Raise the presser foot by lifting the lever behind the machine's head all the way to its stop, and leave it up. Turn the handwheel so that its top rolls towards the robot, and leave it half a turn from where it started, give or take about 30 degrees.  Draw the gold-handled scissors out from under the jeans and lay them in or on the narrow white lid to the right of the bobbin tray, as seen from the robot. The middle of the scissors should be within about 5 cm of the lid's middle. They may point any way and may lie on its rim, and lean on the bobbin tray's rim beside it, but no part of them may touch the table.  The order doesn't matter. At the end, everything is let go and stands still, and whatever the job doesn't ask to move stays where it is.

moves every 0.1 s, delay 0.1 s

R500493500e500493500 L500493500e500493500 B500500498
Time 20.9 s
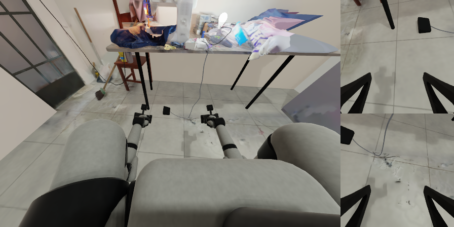C548 R581657385512566574598481501089e572604267 L444658384489567573598519496089e452604267

R500486499e501486499 L499484501e500486500
R500480499e501480499 L499478501e500480500
R500478500e500478499 L500477501e500478500
R500478500e500478500 L499476501e500477501
R500478500e501478499 L500477501e500477500
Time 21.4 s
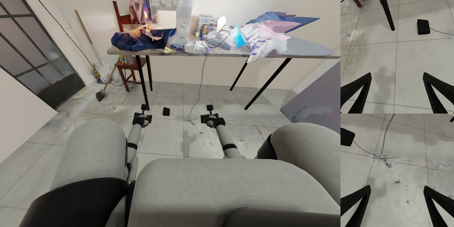C548 R581657385512566574598481501089e572604267 L444658384489567573598519496089e452604267

R500478499e501478499 L500477501e500477500
R500478499e501478499 L499477501e500478500
R500478499e501478499 L499477501e500478500
R500478500e501478500 L500477500e500478500
R499478500e500477500 L500477500e500477500
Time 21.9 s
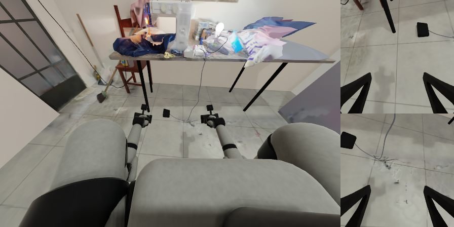C548 R581657385512566574598481501089e572604267 L444658384489567573598519496089e452604267

R499478500e500477499 L500477501e500477500
R500478499e501478499 L500477501e500477500
R500478499e501478499 L499477501e500478500
R500478499e501478499 L499477500e500478500
R500478500e500478499 L500477500e500478500
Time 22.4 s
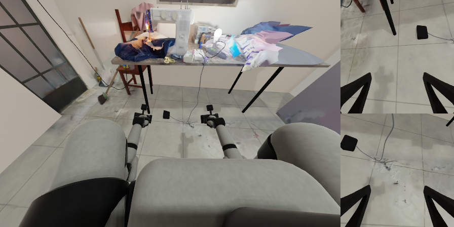C548 R581657385512566574598481501089e572604267 L444658384489567573598519496089e452604267

R500478500e500478500 L500477501e500477500
R500477500e501478499 L500476501e500477501
R500477499e501478499 L499477501e500477500
R500478499e501478499 L499477501e500477500
R500478500e501478499 L500477501e500478500
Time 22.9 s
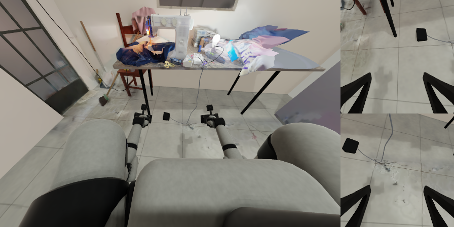C548 R581657385512566574598481501089e572604267 L444658384489567573598519496089e452604267

R500478500e501478500 L500477500e500478500
R500478500e501478499 L500477500e500478500
R500477499e501477499 L500477501e500477500
R500478499e501477499 L500476502e500477501
R499478500e500478499 L499477501e500477500
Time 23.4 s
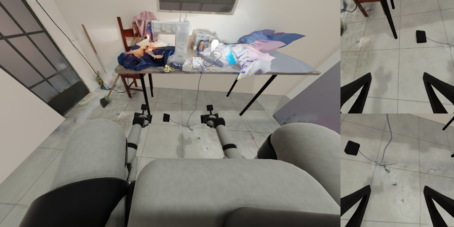C548 R581657385512566574598481501089e572604267 L444658384489567573598519496089e452604267

R499477500e500478500 L499478500e500478500
R500478499e501478499 L500478500e500478500
R500478499e501478499 L500477500e500478500
R500478499e501478499 L500477500e500478500
R500478500e501478500 L499477501e500477500
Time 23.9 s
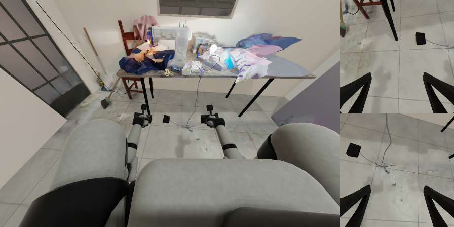C548 R581657385512566574598481501089e572604267 L444658384489567573598519496089e452604267

R500478500e500477500 L499476501e500477501
R500477500e500478499 L500477501e500477500
R500478499e501478499 L500477501e500477500
R500478500e501478499 L499477501e500478500
R500478500e501478499 L499478500e500478500
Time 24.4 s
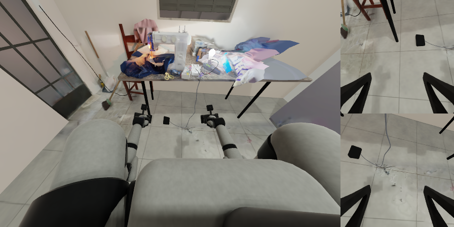C548 R581657385512566574598481501089e572604267 L444658384489567573598519496089e452604267

R500478499e501478499 L500477500e500478500
R500478499e501477499 L500477501e500477500
R500477500e501477499 L499476501e500477500
R500477500e500478499 L499477501e500477500
R499478499e500478499 L500477501e500478500
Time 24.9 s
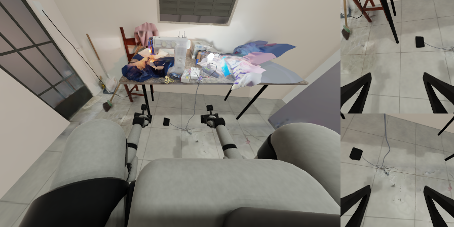C548 R581657385512566574598481501089e572604267 L444658384489567573598519496089e452604267

R500478499e501478499 L500477500e500478500
R500478500e501478500 L500477500e500478500
R500477500e501477500 L499477501e500477500
R500477500e501478499 L499476501e500477500
R500478499e501478499 L500477501e500477500
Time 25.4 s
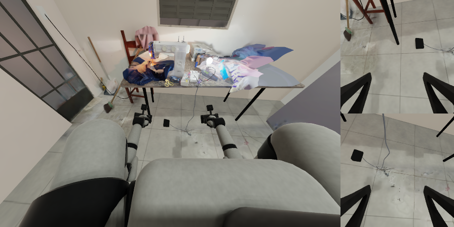C548 R581657385512566574598481501089e572604267 L444658384489567573598519496089e452604267

R500478499e501478499 L500477501e500478500
R500478499e501478499 L499477501e500478500
R500478500e500478500 L499477500e500478500
R499477500e500477500 L500477500e500477500
R500477500e501477499 L500477501e500477500
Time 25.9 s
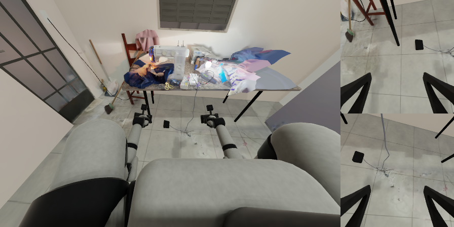C548 R581657385512566574598481501089e572604267 L444658384489567573598519496089e452604267

R500478499e501478499 L500476501e500477501
R500478499e501478499 L499477500e500478500
R500478500e501478499 L499477501e500478500
R500478500e501478500 L500477501e500478500
R499478499e500478499 L500477501e500478500
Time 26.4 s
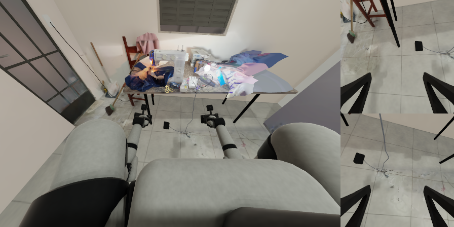C548 R581657385512566574598481501089e572605267 L444658384489567573598519496089e452604267

R499478499e500478499 L499477501e500477500
R500483500e501483499 L499482501e500483500
R500490500e501490500 L500490500e500491500
R500496500e501496499 L500496501e500496500
Re500498499 L500497501e500497501
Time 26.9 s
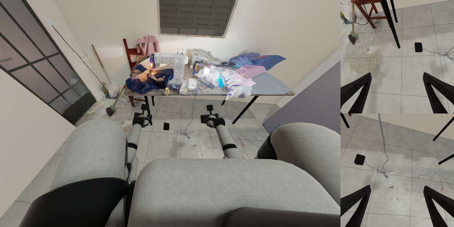C548 R581657385512566574598481501089e572604267 L445658384489567573598519496089e452604267

Re500498499 L500498501e500498500
Re500498499 L499498500e500498500
L500498500
hold
L500498501
L500498501
hold
R491493495498497501463 L498488496501507497500
R482486491497494501463 L495477492502515494500
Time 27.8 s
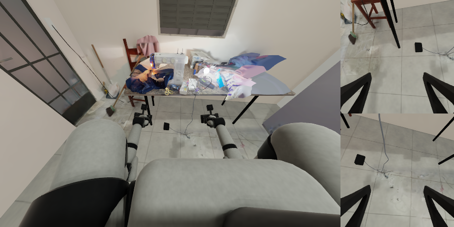C548 R581656385511566574598481501089e572604267 L445658384489567573598519496089e452604267

R476483490497492502477 L489471490503518493500
R476487488496492503500 L487475487502517494500
R477488487496492502500 L492477486502518493500
R477486488496492502500 L494474488503518493500
R476486488496492502500 L492472489503518493500
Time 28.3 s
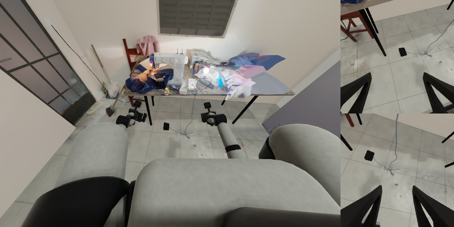C548 R572648381502570572598484513051e575604264 L442645380520563575595507469089e437600259

R477485488496492502500 L494473489502518493500
R477485488496492502500 L493473489502518493500
R477485489496492502500 L493472489503518493500
R477485489496492502500 L492473489503517493500
R477482490496492502500 L493474488502517492500
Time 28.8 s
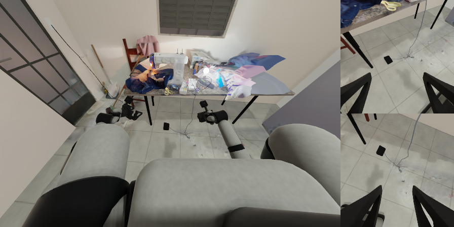C548 R561641375491575566596488527051e579603263 L439631376551554567580498440089e426593255

R477482490497492502500 L493473489503518492500
R476483490497492502500 L491472490503518493500
R476484489496492502500 L491467492504517493500
R476483489496492502500 L491466493504517493500
R477481490497492502500 L492467492504517493500
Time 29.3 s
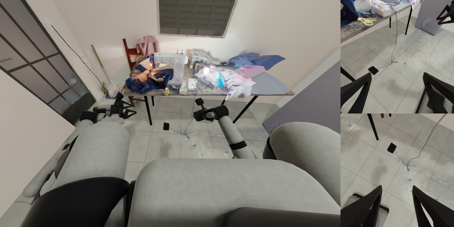C548 R549633369479579558591494541051e582601265 L436618368579542546554490416089e420585258

R477482490496492502500 L492467492504518493500
R477483489496492502500 L494468491504518492500
R477482490497492502500 L494468492503518492500
R485489493498495502500 L497478497503510495500e494479515
R494496498 L501489502502503498500e495486505
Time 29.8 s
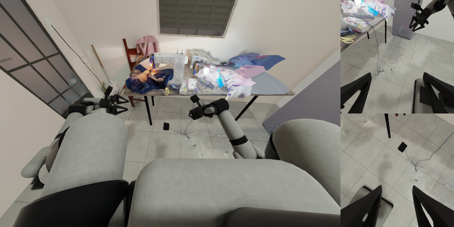C548 R538625364470581551585499552051e583598269 L433604363593529521525489404089e418578267

Re504496502 L499497501
Re504496502 L497499500
L498499500
R501499501 L498499500
hold
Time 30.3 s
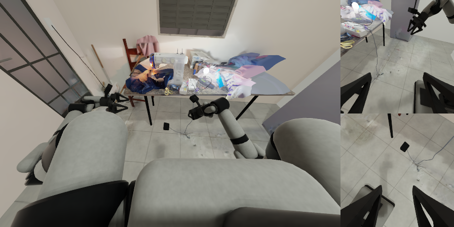C548 R537624363469581549585501553051e584597270 L433602364594527520523490403089e417575268

B504502500
B509503500
B513505500
B517507500
B518508500
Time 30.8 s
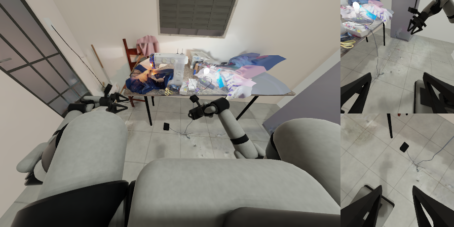C548 R537624363469581549585500553051e584597270 L433602364594527520523490403089e417575268

B518508500
B518508500
B518508500
B518508500
B518508500
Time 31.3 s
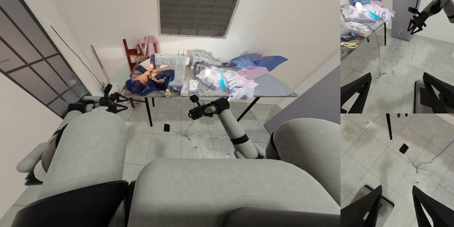C548 R537624363469581549585500553051e584597270 L433602364594527520524490403089e417575268

B518508500
B518508500
B518508500
B518508500
B518507500
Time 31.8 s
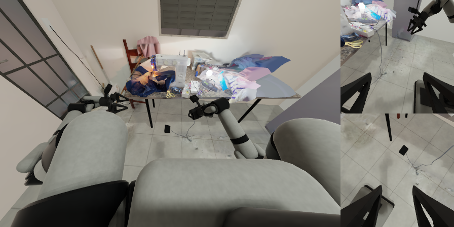C548 R537624363469581549585500553051e584597270 L433602364594527520524490403089e417575268

B517507500
B517507500
B517508500
B518508500
B518508500
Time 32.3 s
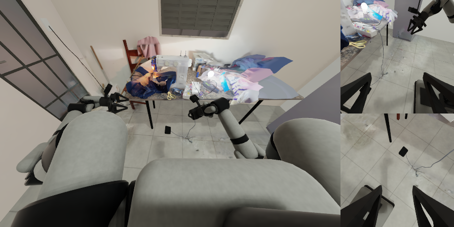C548 R537624363469581549585500553051e584597270 L433602364594527520524490403089e417575268

B518508500
B518508500
B518508500
B518508500
B518508500
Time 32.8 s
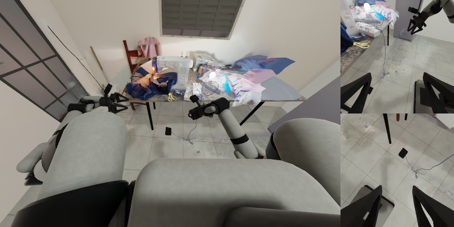C548 R537624363469581549585500553051e584597270 L433602364594527520524490403089e417575268

B518508500
B518508500
B518508500
B518508500
B518508500
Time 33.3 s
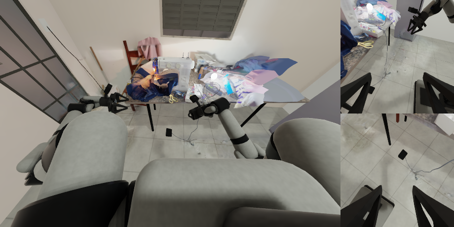C548 R537624363469581549585500553051e584597270 L433602364594527520524490403089e417575268

B518508500
B518508500
B518508500
B518508500
B518508500
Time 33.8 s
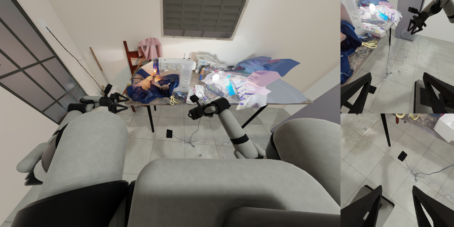C548 R537624363469581549585500553051e584597270 L433602364594527520524490403089e417575268

B518508500
B518507500
B518507500
B517508500
B517508500
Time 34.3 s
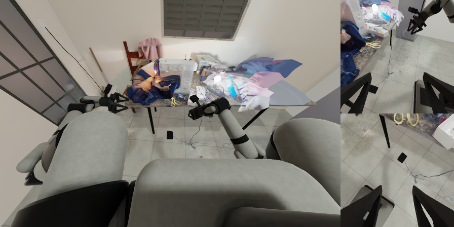C548 R537624363469581549585500553051e584597270 L433602364594527520524490403089e417575268

B517508500
B518508500
B518508500
B518508500
B518508500
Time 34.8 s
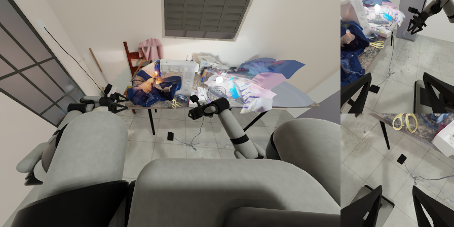C548 R537624363469581549585500553051e584597270 L433602364594527520524490403089e417575268

B518508500
B518508500
B518508500
B518508500
B518508500
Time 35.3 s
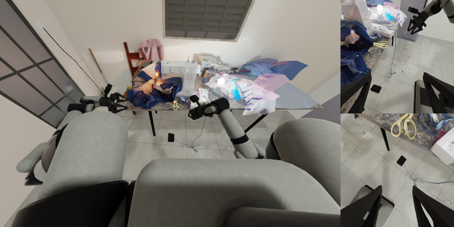C548 R537624363469581549585500553051e584597270 L433602364594527520524490403089e417575268

B518508500
B518507500
B518507500
B518507500
B518508500
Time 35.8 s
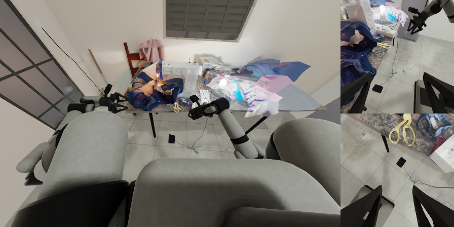C548 R537624363469581549585500553051e584597270 L433602364594527520524490403089e417575268

B518508500
B518508500
B517508500
B517508500
B517508500
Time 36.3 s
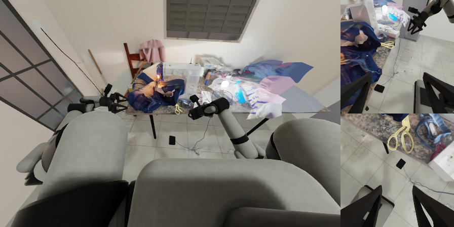C548 R537624363469581549585500553051e584597270 L433602364594527520524490403089e417575268

B518508500
B518508500
B518508500
B518508500
B518508500
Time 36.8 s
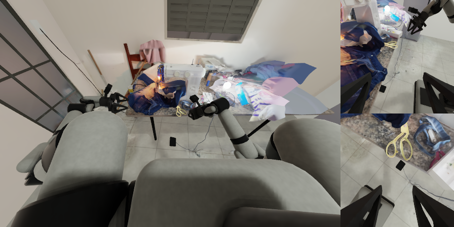C548 R537624363469581549585500553051e584597270 L433602364594527520524490403089e417575268

B518508500
B518508500
B518508500
B518508500
B518508500
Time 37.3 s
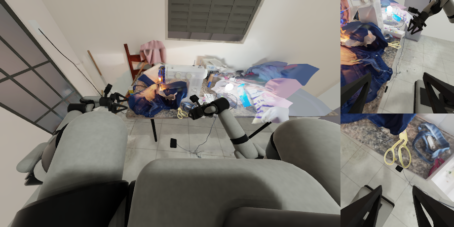C548 R537624363469581549585500553051e584597270 L433602364594527520524490403089e417575268

B518508500
B518508500
B518508500
B518508500
B518507500
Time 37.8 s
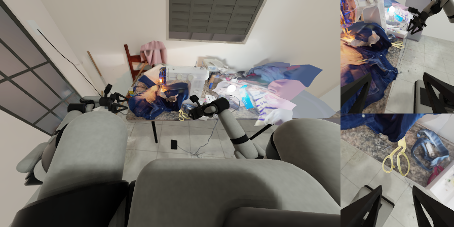C548 R537624363469581549585500553051e584597270 L433602364594527520524490403089e417575268

B518507500
B517507500
B517508500
B517508500
B518508500
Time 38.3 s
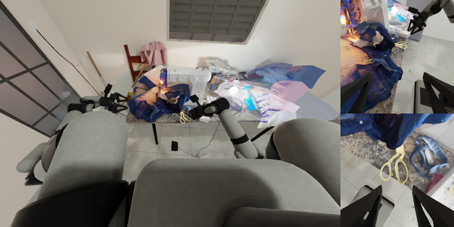C548 R537624363469581549585500553051e584597270 L433602364594527520524490403089e417575268

B518508500
B518508500
B518508500
B518508500
B513506500
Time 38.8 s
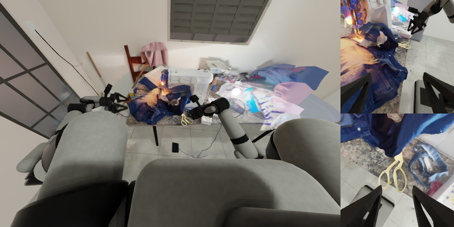C548 R537624363469581549585500553051e584597270 L433602364594527520524490403089e417575268

B509504500
B505503500
hold
hold
hold
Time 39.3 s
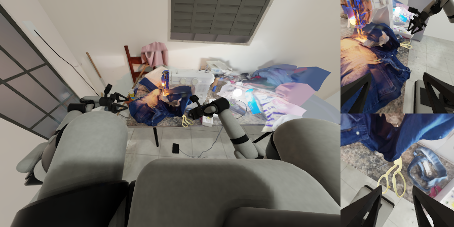C548 R537624363469581549585500553051e584597270 L433602364594527520524490403089e417575268

hold
R494512503499500499539
R489526505498499498539
R486533506497499498525
R492520506498500498507
R493514508
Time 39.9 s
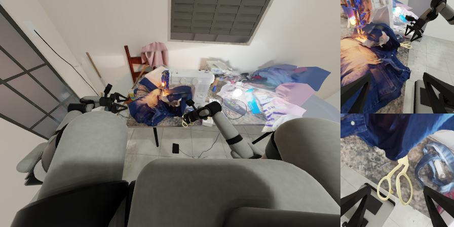C548 R533635364470584545584501554088e582597272 L433602364594527520524490403089e417575268

R492513511501500499500
R493517508e496495509
R494514506499500499500e497495508
R496505504
R497503505
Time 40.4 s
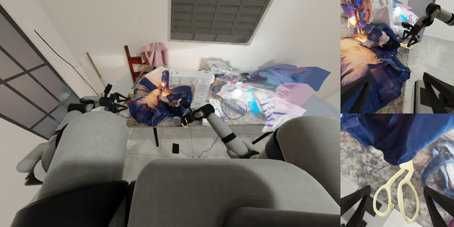C548 R530643367471585544584500554089e579596275 L433602364594527520524490403089e417575268

R495504505
R496506505
R497504505
R497503504
R496504504
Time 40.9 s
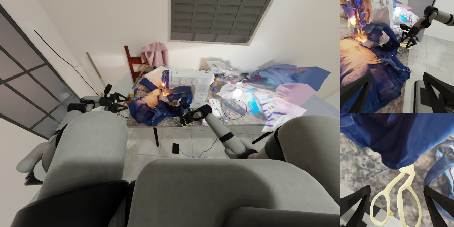C548 R529646369471585544584500554089e578596276 L433602364594527520524490403089e417575268

R497504504
R497501502
R498498502
R498497502
R499497502
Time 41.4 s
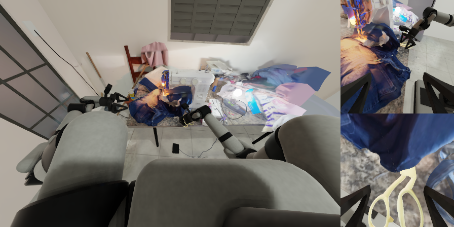C548 R529648370471585544584500554089e577596277 L433602364594527520524490403089e417575268

R499498501
hold
R499498500
hold
hold
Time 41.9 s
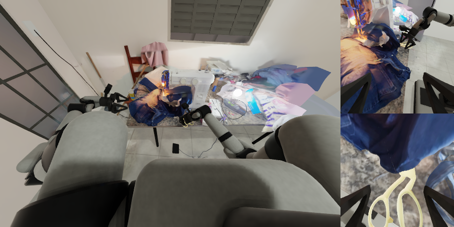C548 R529648370471585545584500554089e577596277 L433602364594527520524490403089e417575268

R500499500500500500460
R500499501500500500460
R501499501500500500470
R501500501500500500490
R502500500
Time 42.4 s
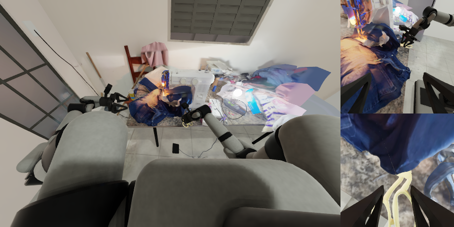C548 R528647371471585545584500554044e577596277 L433602364594527520524490403089e417575268

R502500500
R505500496
R506500493
R508499492
R508501491
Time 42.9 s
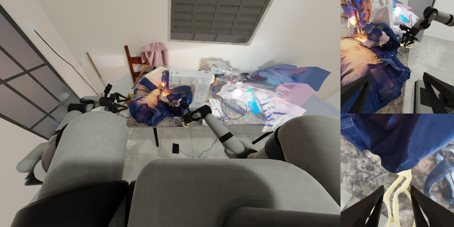C548 R529647370471584546584499555044e578596276 L433602364594527520524490403089e417575268

R509501492
R508501492
R508501492
R507501493
R506502496
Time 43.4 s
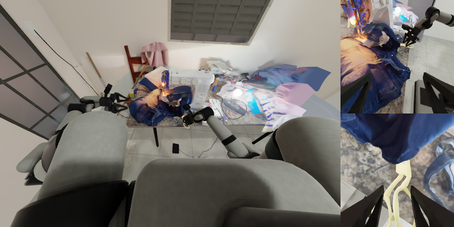C548 R531647367470584546583499555044e580597273 L433602364594527520524490403089e417575268

R504502497
R504501498
R504501498
R504501498
R503501498
R502501499
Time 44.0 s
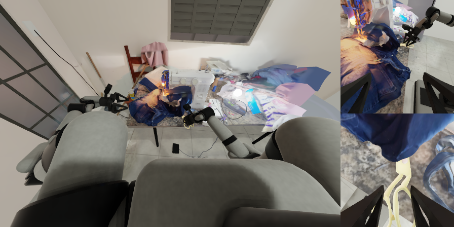C548 R531646366470584546584500555044e581597273 L433602364594527520524490403089e417575268

R502501499
R502500499
R502500499
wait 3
R500500499500500500512
R500500500500500500512
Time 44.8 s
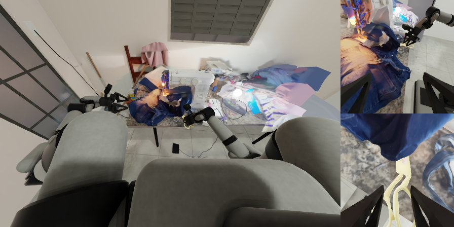C548 R532647366471584546584500554047e581597273 L433602364594527520524490403089e417575268

R499499501500500500508
R498497502
R496497508
R496497512
R495498512
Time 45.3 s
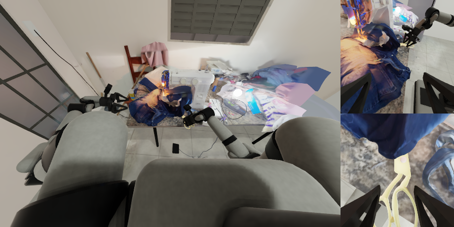C548 R532648367472585545584500554056e580597273 L433602364594527520524490403089e417575268

R494496509
R494496508
R493495509502500501500
R493496510
R500500500500500500500 B500500500
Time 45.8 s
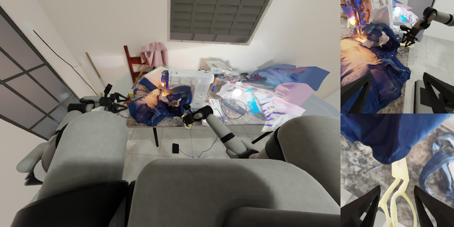C548 R532648369472586544585500553056e579596276 L433602364594527520524490403089e417575268

R500500500
hold
R498497502
R499498501
R499498502
R498495502502499501496
R498492501502498501500
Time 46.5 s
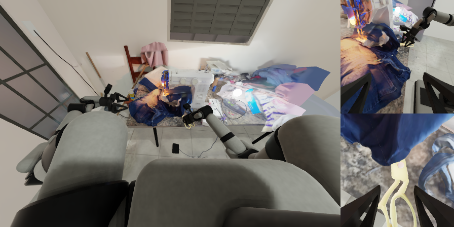C548 R532649369473586544585500553056e579596276 L433602364594527520524490403089e417575268

R497490504502497501500
R495490507503497501500
R493492509503498501500
R493495509502498501500
R494497507
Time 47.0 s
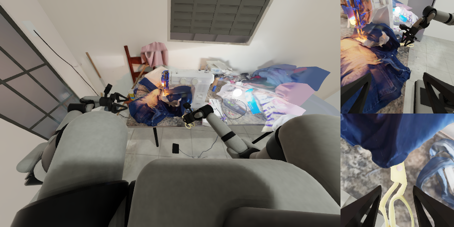C548 R532648371472585544584500555052e580595277 L433602364594527520524490403089e417575268

R492495508
R493497508
R493497506
R494496505
R495496503
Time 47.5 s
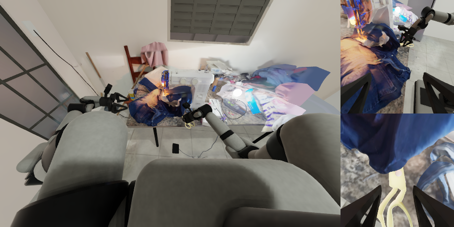C548 R531649373471585544584500555052e579594279 L433602364594527520524490403089e417575268

R495496502
R495496502
R495496502
R496496502
R499496502
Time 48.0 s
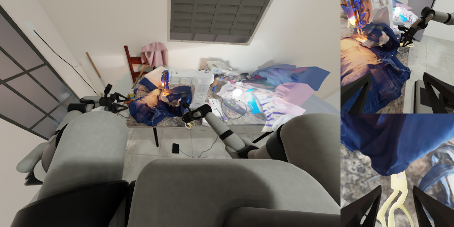C548 R530648373471585544583500556052e578594279 L433602364594527520524490403089e417575268

R500497501
R500498501
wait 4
R501499500500500500460
R501499501500500500460
R502499501500500500462
R502500500500500500473
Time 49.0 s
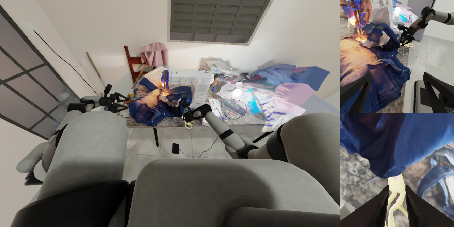C548 R530648374470584545583500556028e578594279 L433602364594527520524490403089e417575268

R501499500500500500473
R501499500500500500473
hold
R501499500
R506497492
R512496484
R517496478
R519498473
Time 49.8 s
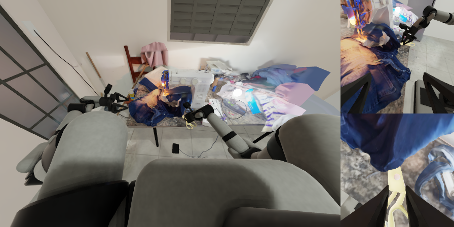C548 R533646370470584546582499557028e582594276 L433602364594527520524490403089e417575268

R520498470
R521498468
R516499475
R517500475
R519497472
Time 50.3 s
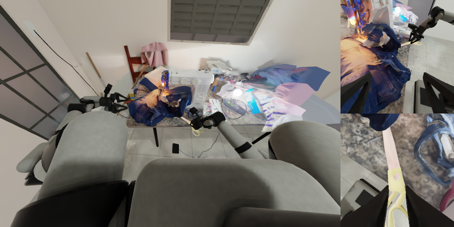C548 R542647358470584545582499557028e591595264 L433602364594527520524490403089e417575268

R517496477
R516485477
R515470475
R526459491501505500490
R534464504500510500490
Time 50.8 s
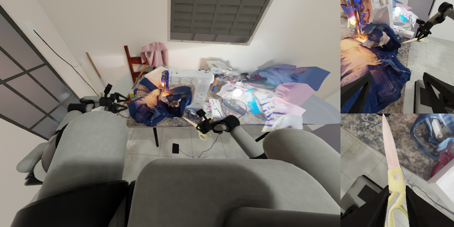C548 R551638346470584546583499555028e598594252 L433602364594527520524490403089e417575268

R534477513501512501490e504496503
R528485517502511502490e504495506
R530493518501511501490
R525493514501508499490
R520491516501508501490
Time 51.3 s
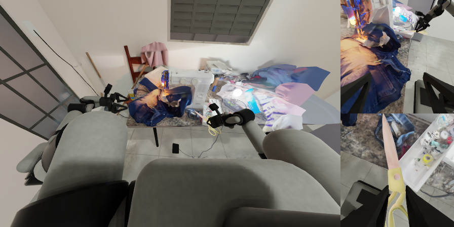C548 R568630352480583551592499538028e600593252 L433602364594527520524490403089e417575268

R523492519500510502490
R532490524501513500490e497497516
R520490517502508500490e500495512
R517491519501508501490
R521493525501510501490
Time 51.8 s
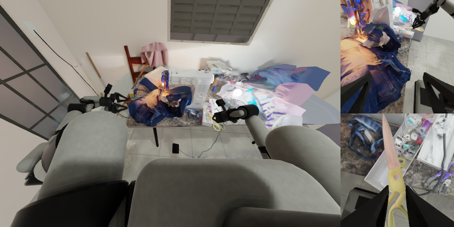C548 R579629360487583554597499524028e598592258 L433602364594527520524490403089e417575268

R526491531501512500490
R517491522501508500490
R515492523500508500490
R517495527499510500490
R521494531500511499490
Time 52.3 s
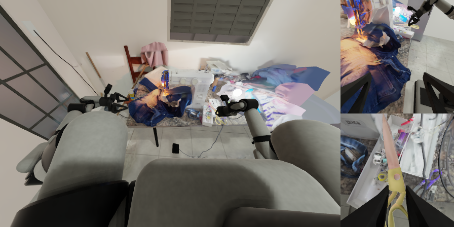C548 R589628371495584554600501507028e594592267 L433602364594527520524490403089e417575268

R511492524501507500490
R509492521501506500490e486496520
R510494520501506500490e485496520
R507494518501506501490
R507493515501505500490
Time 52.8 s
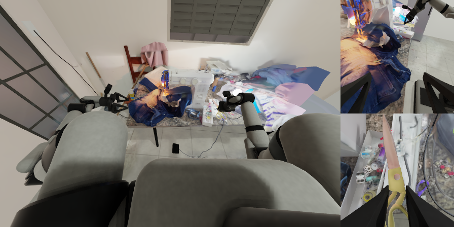C548 R596628381502584554600501495028e588590278 L433602364594527520524490403089e417575268

R507493513501504500490
R507492511501503500490
R506493510501503500490
R505493509501503499490
R505493509501503499490
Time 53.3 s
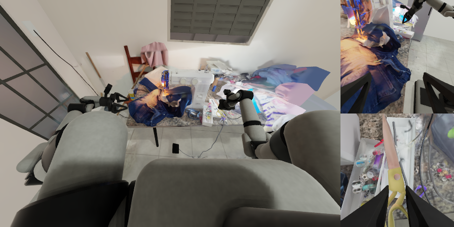C548 R599628386505585553599501489028e586587283 L433602364594527520524490403089e417575268

R506494509501503500490e491497510
R505493508e491498508
R500494504
R497495502
R500496501
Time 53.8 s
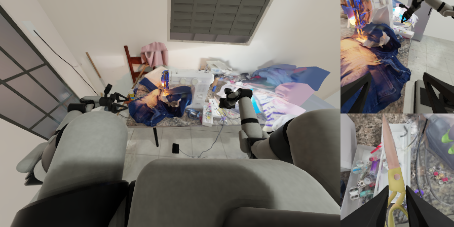C548 R600627388507584553599501486028e583587286 L433602364594527520524490403089e417575268

R500496501
R500496502
R500496501
R501496501
R501498500
R500498501
R500498501
hold
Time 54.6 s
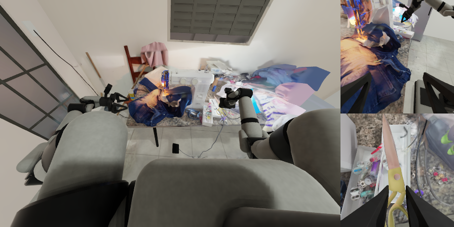C548 R600627389507584553599501486028e583586286 L433602364594527520524490403089e417575268

hold
hold
R501508511500502500490
R502514520500504500490
R500512521500503500490
R496508517501502500490
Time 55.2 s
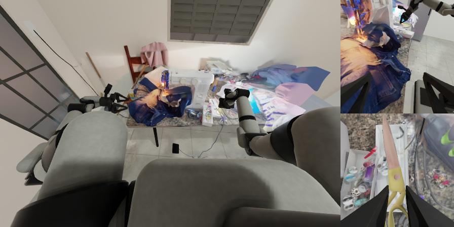C548 R602631392509585552598501482028e581583290 L433602364594527520524490403089e417575268

R499505515
R499508511
R499507508500501500490
R498503506e492495507
R497501505
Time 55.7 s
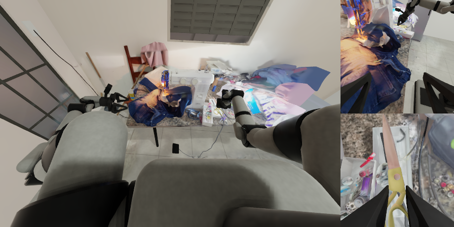C548 R602636397510585552598501479028e578579295 L433602364594527520524490403089e417575268

R499502503
R500505501
R500507500
R500506501
R499503501
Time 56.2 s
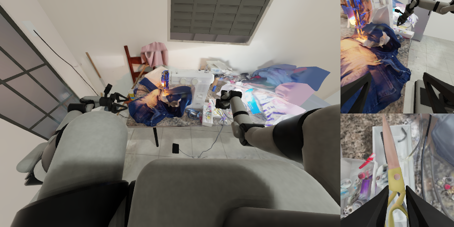C548 R602639398510585552598501479028e576578296 L433602364594527520524490403089e417575268

R499499502
R499497502
R500497502
R500498502
R500497502
R500498501
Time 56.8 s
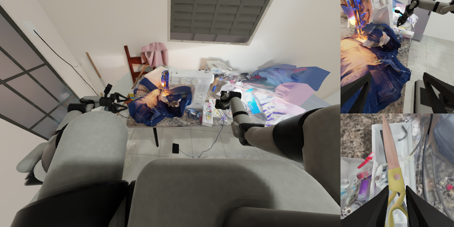C548 R602639398510585552598501479028e576578297 L433602364594527520524490403089e417575268

hold
R500498500500500500525
R500498500500500500525
R500498500500500500522
R500501499499500500505
R499502498
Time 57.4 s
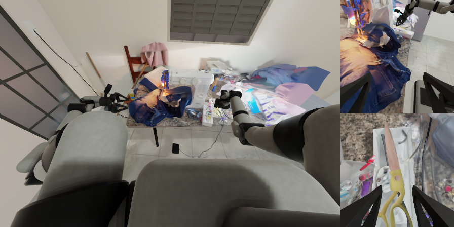C548 R602638399510584553598501479051e576578297 L433602364594527520524490403089e417575268

R500500498
R500485498501500500500
R500470499502500499500
R497459493502497502500
R495455487502495505500
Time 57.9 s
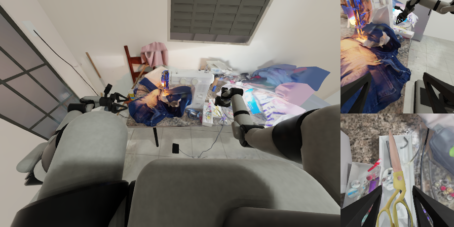C548 R601632399510583555598501480051e577579296 L433602364594527520524490403089e417575268

R494466481497492509500
R490481477491490512500
R490486476488489512500
R487483479489489511500
R488479481489489512500
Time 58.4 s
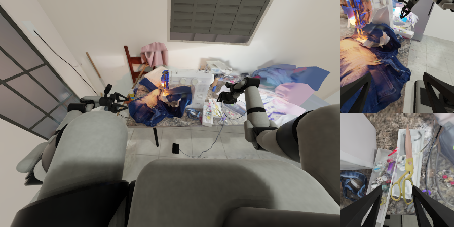C548 R595616390486588546598517496051e587575292 L433602364594527520524490403089e417575268

R490483478488489512500
R491483477488490512500
R492480478489491513500
R491478478490493514500
R491477478491494515500
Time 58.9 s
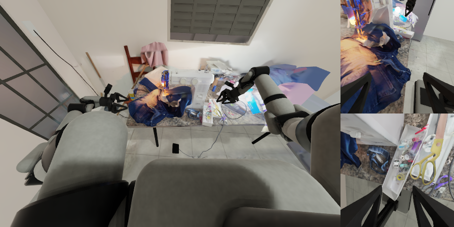C548 R587610380461589525592538509051e596559293 L433602364594527520524490403089e417575268

R490477478492495516500e510455496
R490478478493497517500e507459496
R492476481494499518500
R492475482494500518500
R490480481494501518500
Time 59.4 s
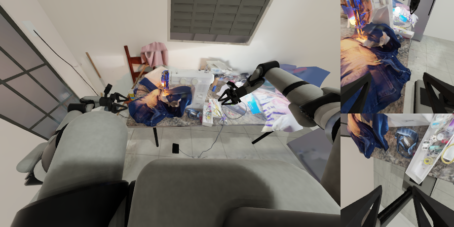C548 R580600368434575508575565509051e601541291 L433602364594527520524490403089e417575268

R491483480494502518500
R490484478494504519500e510489487
R489486478494505519500e510490486
R493485483496506517500
R496483484497507517500
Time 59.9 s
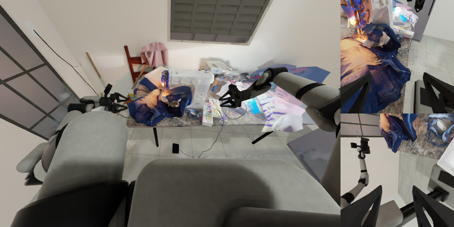C548 R573592358413549503549587499051e604537287 L433602364594527520524490403089e417575268

R491485482496506518500
R492491480494506517500e508492484
R493489481494506517500e507490485
R492483483496506518500
R492477487498507519500
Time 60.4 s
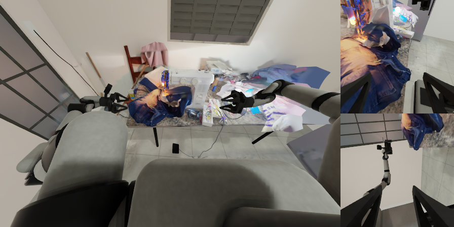C548 R568586349403522510520597488051e610535278 L433602364594527520524490403089e417575268

R492484483496507519500
R497494489496504511500
R501498496498502503500
R502497501
R501496502
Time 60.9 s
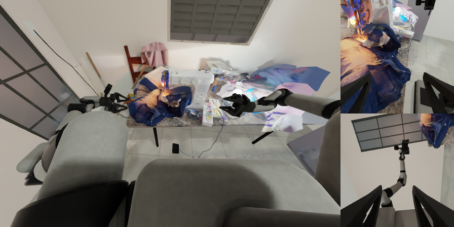C548 R565579343402499517496599484051e613533272 L433602364594527520524490403089e417575268

R501498501
R501498501
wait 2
B505498500
B509496500
B514495500
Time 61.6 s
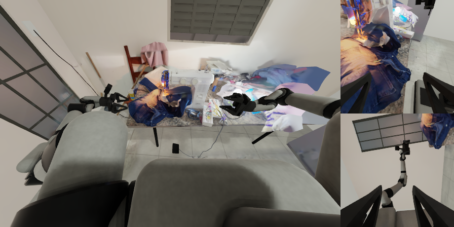C548 R565579344402499518496599484051e613533273 L433602364594527520524490403089e417575269

B517493500
B518492500
B518492500
B518492500
B518492500
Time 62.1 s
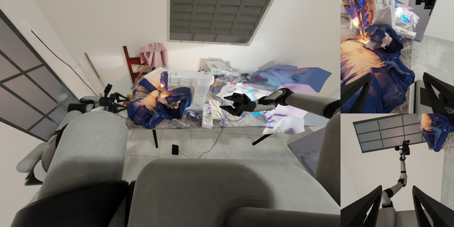C548 R565579344402499518496599484051e613533272 L433602364594527520524490403089e417575268

B518492500
B518492500
B518492500
B518492500
B518492501
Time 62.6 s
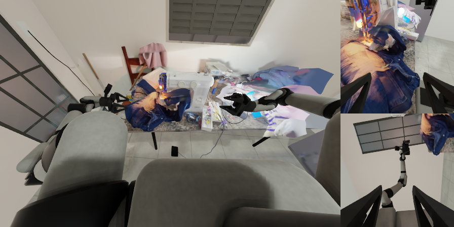C548 R565579344402499518496599484051e613533272 L433602364594527520524490403089e417575268

B518492501
B518492500
B518492500
B518492500
B518492500
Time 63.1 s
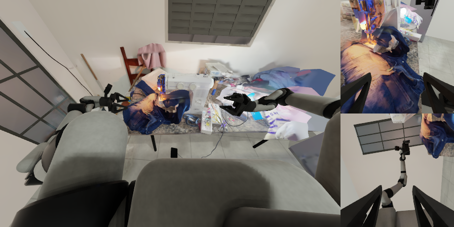C548 R565579344402499518496599484051e613533272 L433602364594527520524490403089e417575268

B518492500
B518492500
B518492500
B518492500
B518492500
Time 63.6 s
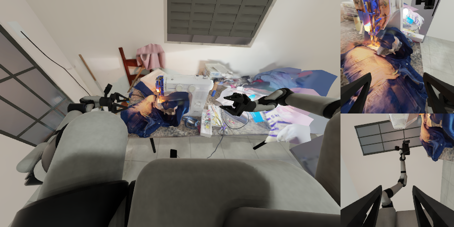C548 R565579344402499518496599484051e613533272 L433602364594527520524490403089e417575268

B518492500
B518492500
B518492500
B518492500
B518492500
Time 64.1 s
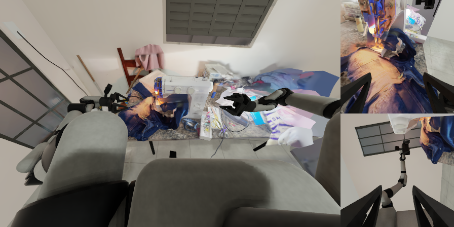C548 R565579344402499518496599484051e613533272 L433602364594527520524490403089e417575268

B518492500
B518493500
B518493500
B518492500
B518492500
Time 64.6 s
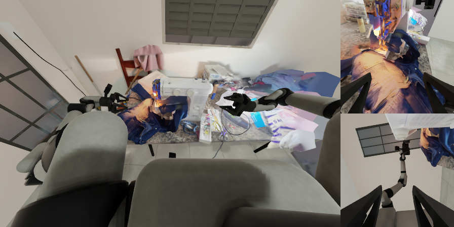C548 R565579344402499518496599484051e613533272 L433602364594527520524490403089e417575268

B518492500
B518492500
B518492500
B518492500
B518492500
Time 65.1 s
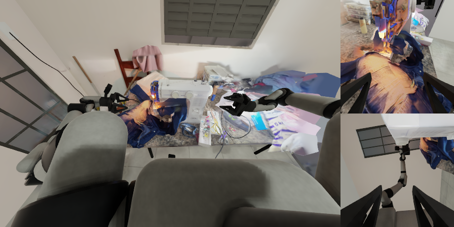C548 R565579344402499518496599484051e613533272 L433602364594527520524490403089e417575268

B518492500
B518492500
B518492500
B518492500
B518492500
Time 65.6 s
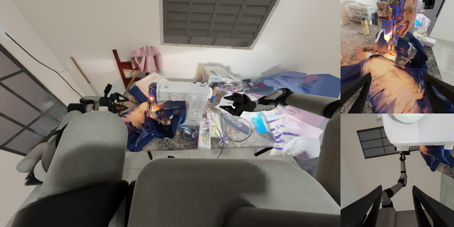C548 R565579344402499518496599484051e613533272 L433602364594527520524490403089e417575268

B518492500
B518492500
B518492500
B518492500
B518492500
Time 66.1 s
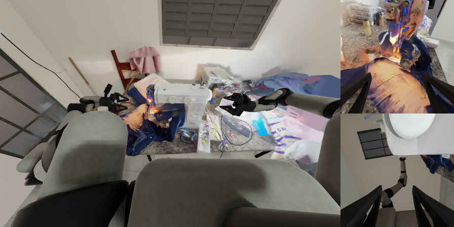C548 R565579344402499518496599484051e613533272 L433602364594527520524490403089e417575268

B518492500
B518492500
B518492500
B518492500
B518492500
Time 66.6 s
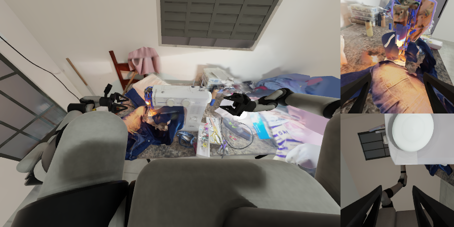C548 R565579344402499518496599484051e613533272 L433602364594527520524490403089e417575268

B518492500
B518492500
B518492500
B518492500
B518492500
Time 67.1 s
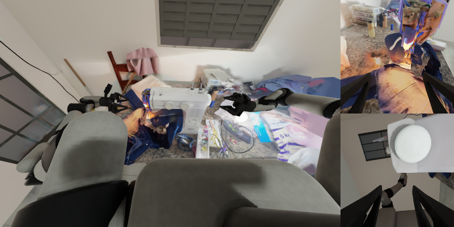C548 R565579344402499518496599484051e613533272 L433602364594527520524490403089e417575268

B518492500
B518493500
B518493500
B518492500
B518492500
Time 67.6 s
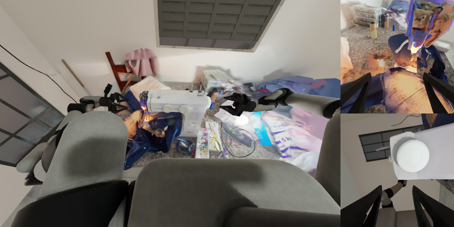C548 R565579344402499518496599484051e613533272 L433602364594527520524490403089e417575268

B518492500
B518492500
B518492500
B518492500
B518492500
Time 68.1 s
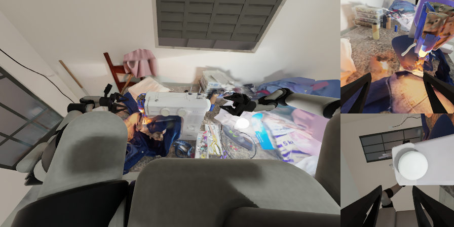C548 R565579344402499518496599484051e613533272 L433602364594527520524490403089e417575268

B518492500
B513494500
B508496500
B504497500
hold
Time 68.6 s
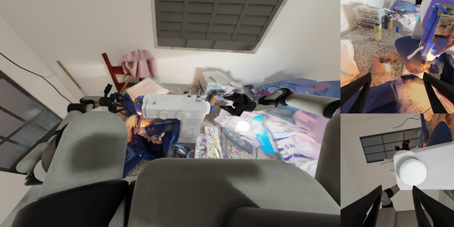C548 R565579344402499518496599484051e613533272 L433602364594527520524490403089e417575268

hold
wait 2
R490508499499496500539
R479517498497493500539
R472521497496491501525
R473521496496491501507
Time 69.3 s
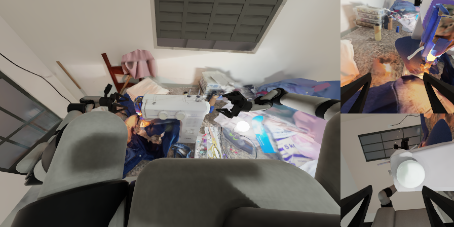C548 R561582344401499513497598482086e611535275 L433602364594527520524490403089e417575268

R484514498497495500500
R485506499498496500500
R485504498498496500500
R485504498498496500500
R488502499498497500500e493496508
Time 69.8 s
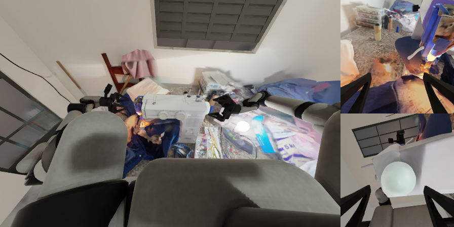C548 R552588343400500505499598478089e609541280 L433602364594527520524490403089e417575268

R491500500e494493507
R491497501500499500500
R490495502500499501500
R491498500
R492500499499498500500
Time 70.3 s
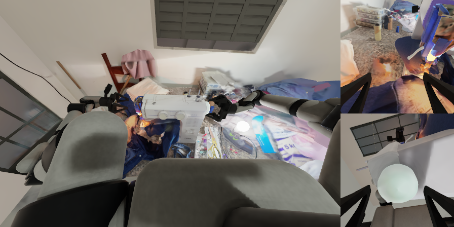C548 R548588343400499502499597476089e606540282 L433602364594527520524490403089e417575268

R492499500
R494499500
R497499500
hold
hold
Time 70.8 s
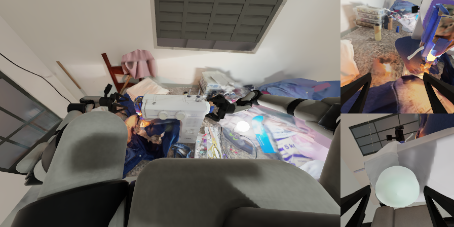C548 R546588343400499501499597475089e606540283 L433602364594527520524490403089e417575268

R499500499500499500494
R498500499500499500494
R499500500500500500488
R499499500500500500488
R500499500500500500488
R500500500500500500488
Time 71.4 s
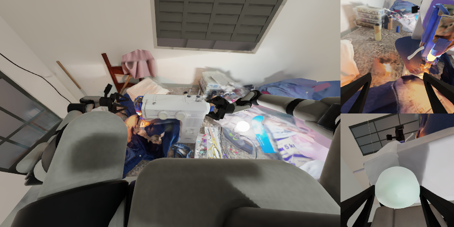C548 R545588343400499500499597475072e606540283 L433602364594527520524490403089e417575268

R500499500508500500488
R499499500516500501494e506493492
R499498501521500501494e507493490
R500498500520500502494
R501498501520501502504
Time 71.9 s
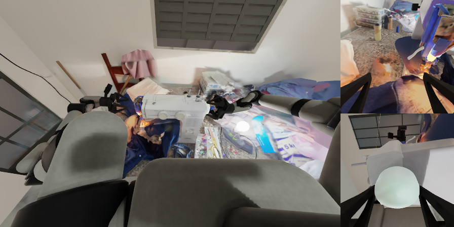C548 R545588343400499500499600496070e608538280 L433602364594527520524490403089e417575268

R500498501520501502500
R500499500520500502500
R500499500520499502500
R500499500520499502500
R501499500520499502500
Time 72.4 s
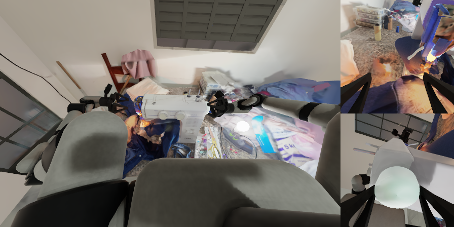C548 R545588343400499498498595531070e611537276 L433602364594527520524490403089e417575268

R501499500520499502500
R500499500520498501500
R501498500519498501500
R501498501519498501500
R501498501520498500500
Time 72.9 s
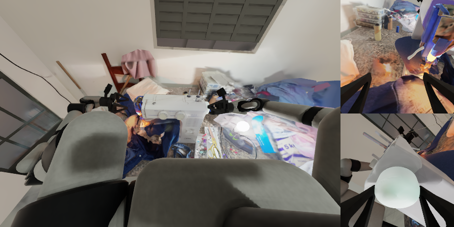C548 R545588343400499495496580559071e612538273 L433602364594527520524490403089e417575268

R501499500520498500500
R501499501520498499500
R501499501520498499500
R501499501520498499500e504507495
R501499501520498499500e504508494
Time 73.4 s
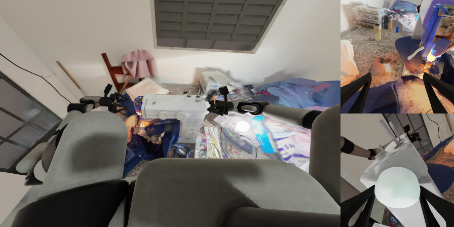C548 R545588343400503490493552585071e613540271 L433602364594527520524490403089e417575268

R502499500520499498500
R502499500520499496500
R501499501520499496500
R501499501520499496500
R501499501520499495500
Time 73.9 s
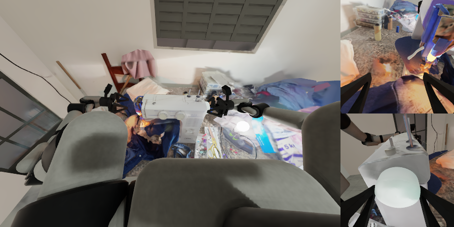C548 R545588342401510490492523597071e614542270 L433602364594527520524490403089e417575268

R501499501520500494500
R501499502520500495500
R501499502520501495500
R501499502520501495500
R502499502520502495500
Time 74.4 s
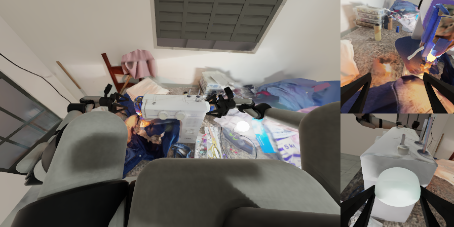C548 R545589343402522495492485599071e615542268 L433602364594527520524490403089e417575268

R501499502520502497500
R502499502519502498500
R501498502519501499500
R501499502520501499500
R501498502520501499500
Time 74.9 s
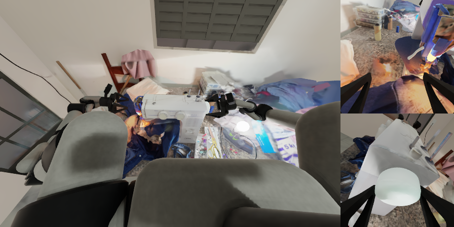C548 R545589343404526505492452588071e616542267 L433602364594527520524490403089e417575268

R501498502520501500500
R501498502520501500500
R501498502520501500500
R501497502520500500500
R501497502519500500500
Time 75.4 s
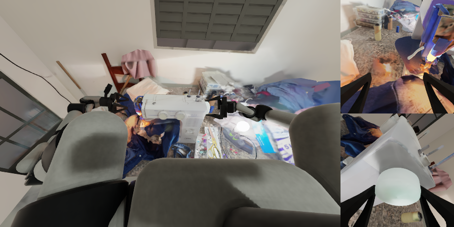C548 R545589343404524514492427567071e616545266 L433602364594527520524490403089e417575268

R501498502519501500500
R501498501520501500500e503514492
R501498502520501500500e503516491
R501499501519501500500
R501499501511501500500
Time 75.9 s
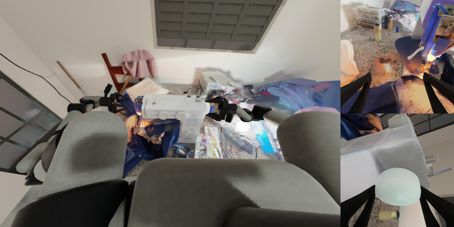C548 R545589343404517522492407535071e617552264 L433602364594527520524490403089e417575268

R501499501504501500500
R501499501
R501497502
R501497502
R501497502
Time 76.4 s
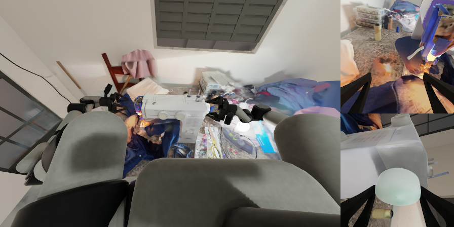C548 R545589343404515524492405529071e618554263 L433602364594527520524490403089e417575268

R501497502
R501497502
R501498501
hold
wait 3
R501499500500500500520
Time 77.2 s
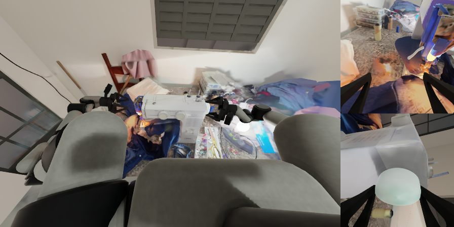C548 R545589343404515524492404528071e618553263 L433602364594527520524490403089e417575268

R501499500500500500520
R501500500499500500514
hold
R509500499
R518499498e501503496
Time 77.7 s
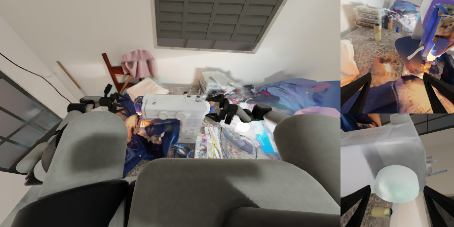C548 R546588344404515525492404528089e618553262 L433602364594527520524490403089e417575268

R526492499e503497495
R528487499
R528482497
R529474500
R517481500
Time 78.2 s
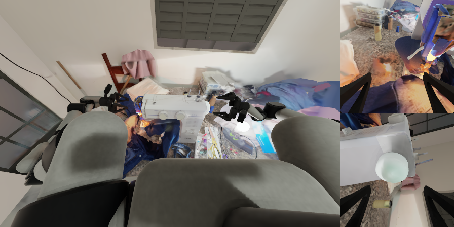C548 R559583343404515525492405529089e619550261 L433602364594527520524490403089e417575268

R506491500
R499498498
R499499498
R498499498
R498499498
R499499498
R499498499
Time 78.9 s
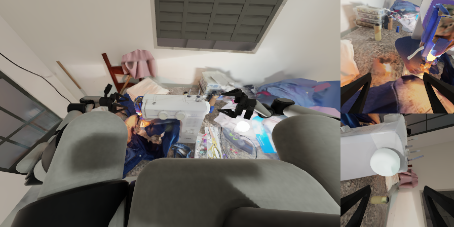C548 R563580344405516525491404528089e620546261 L433602364594527520524490403089e417575268

hold
hold
hold
L511508502498503501500
L523518504496506501500
L531522506496508501500
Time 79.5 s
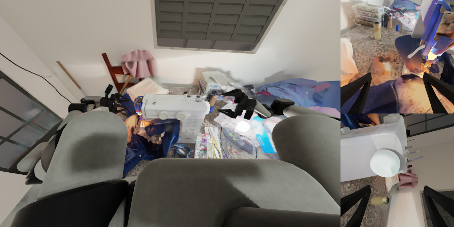C548 R562579344404515525492404528089e620546261 L435605364594529518522488403089e417575269

L521511505499505500500e503490514
L520509506499505501500e502487514
L519511507498504502500
L522512508498505502500
L520508504499505500500
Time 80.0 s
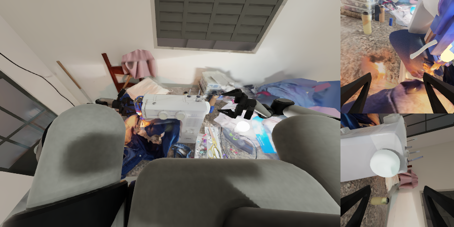C548 R562579343404515525492404528089e620546261 L446614366595531507513482403089e421573277

L517507502e504494508
L516505502e500492505
L514503503500500500500
L507500503
L508499503
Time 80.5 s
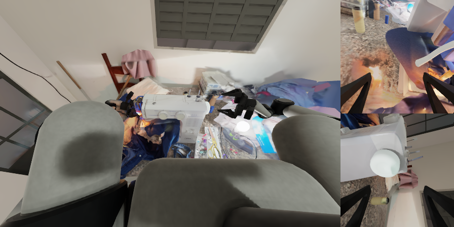C548 R562579343404515525492404528089e620546261 L454619366595531502509480402089e424573280

L510501501
L510501500e500494503
L509502500e500492504
L506501501
L503497504
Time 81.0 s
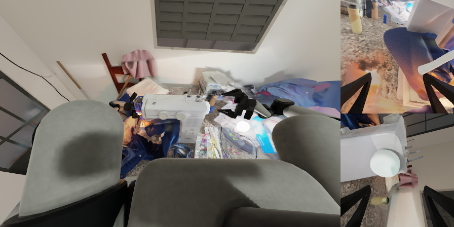C548 R562579343404515525492404528089e620546261 L459621366595531501508479403089e424572281

L503497503
L502498501
L502498501
L502498501
L502498501
L501498500
L500498500
L501498500
L501498500
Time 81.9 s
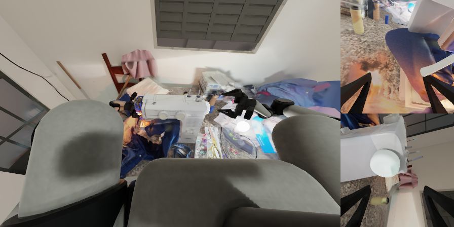C548 R562579343404515525492404528089e620546261 L460621367595531503509480402089e424572281

hold
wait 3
L499494505500497497500
L500489510501494495500
L499486512501492493500
L499483512501492492500
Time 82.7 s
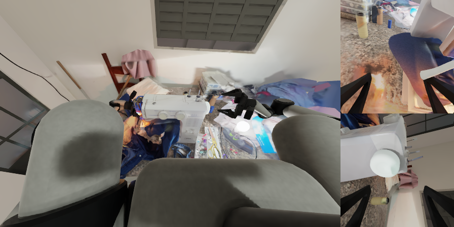C548 R562579343404515525492404528089e620546261 L460619369596528506512482402089e424572281

L498484509500492493500
L498484508500492493500
L497484507501493493500
L497485506500493494500
L498490504500495496500e496495497
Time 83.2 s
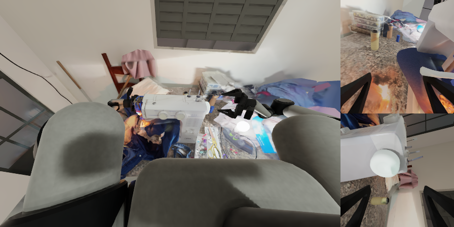C548 R562579343404515525492404528089e620546261 L460610374597515521523482404089e422573278

L498492503500498498500
L497498500
L496503498
L491506497
L486507496
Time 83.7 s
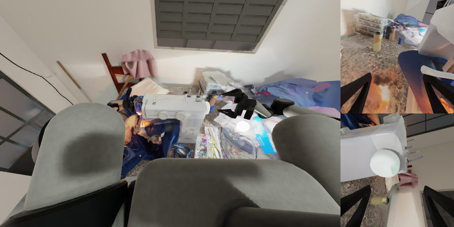C548 R562579343404515525492404528089e620546261 L458610374596512524526480406089e421572277

L476501496
L471496496
L478496498
L483493498
L484490496
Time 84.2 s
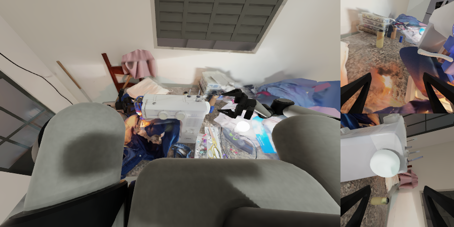C548 R562579343404515525492404528089e620546261 L448611372596512524527479406089e420571277

L482489497
L483491497
L487493498
L489494498
L491494498
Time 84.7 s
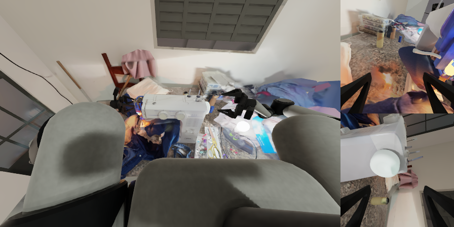C548 R562579343404515525492404528089e620546261 L442608371596512524526480406089e419570277

L491494499
L491494499
L491494499
L493495499
L495496499
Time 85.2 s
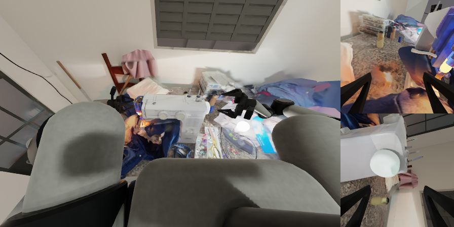C548 R562579343404515525492404528089e620546261 L438606370596512524526480406089e419569277

L498497499e499493501
L498498500e499494502
L498498500
L498497501
hold
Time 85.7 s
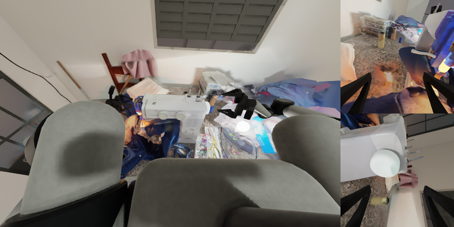C548 R562579343404515525492404528089e620546261 L437605370596512525527480406089e418567277

hold
hold
hold
hold
hold
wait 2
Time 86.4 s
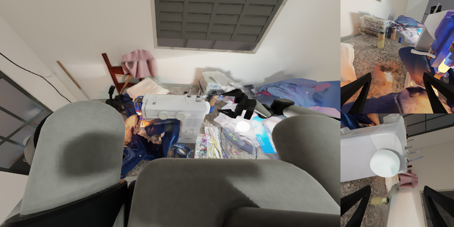C548 R562579343404515525492404528089e620546261 L437605370596512524526480406089e418567277

hold
hold
hold
hold
hold
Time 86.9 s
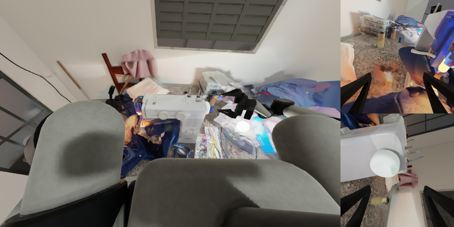C548 R562579343404515525492404528089e620546261 L437605370596512524526480406089e418567277

done
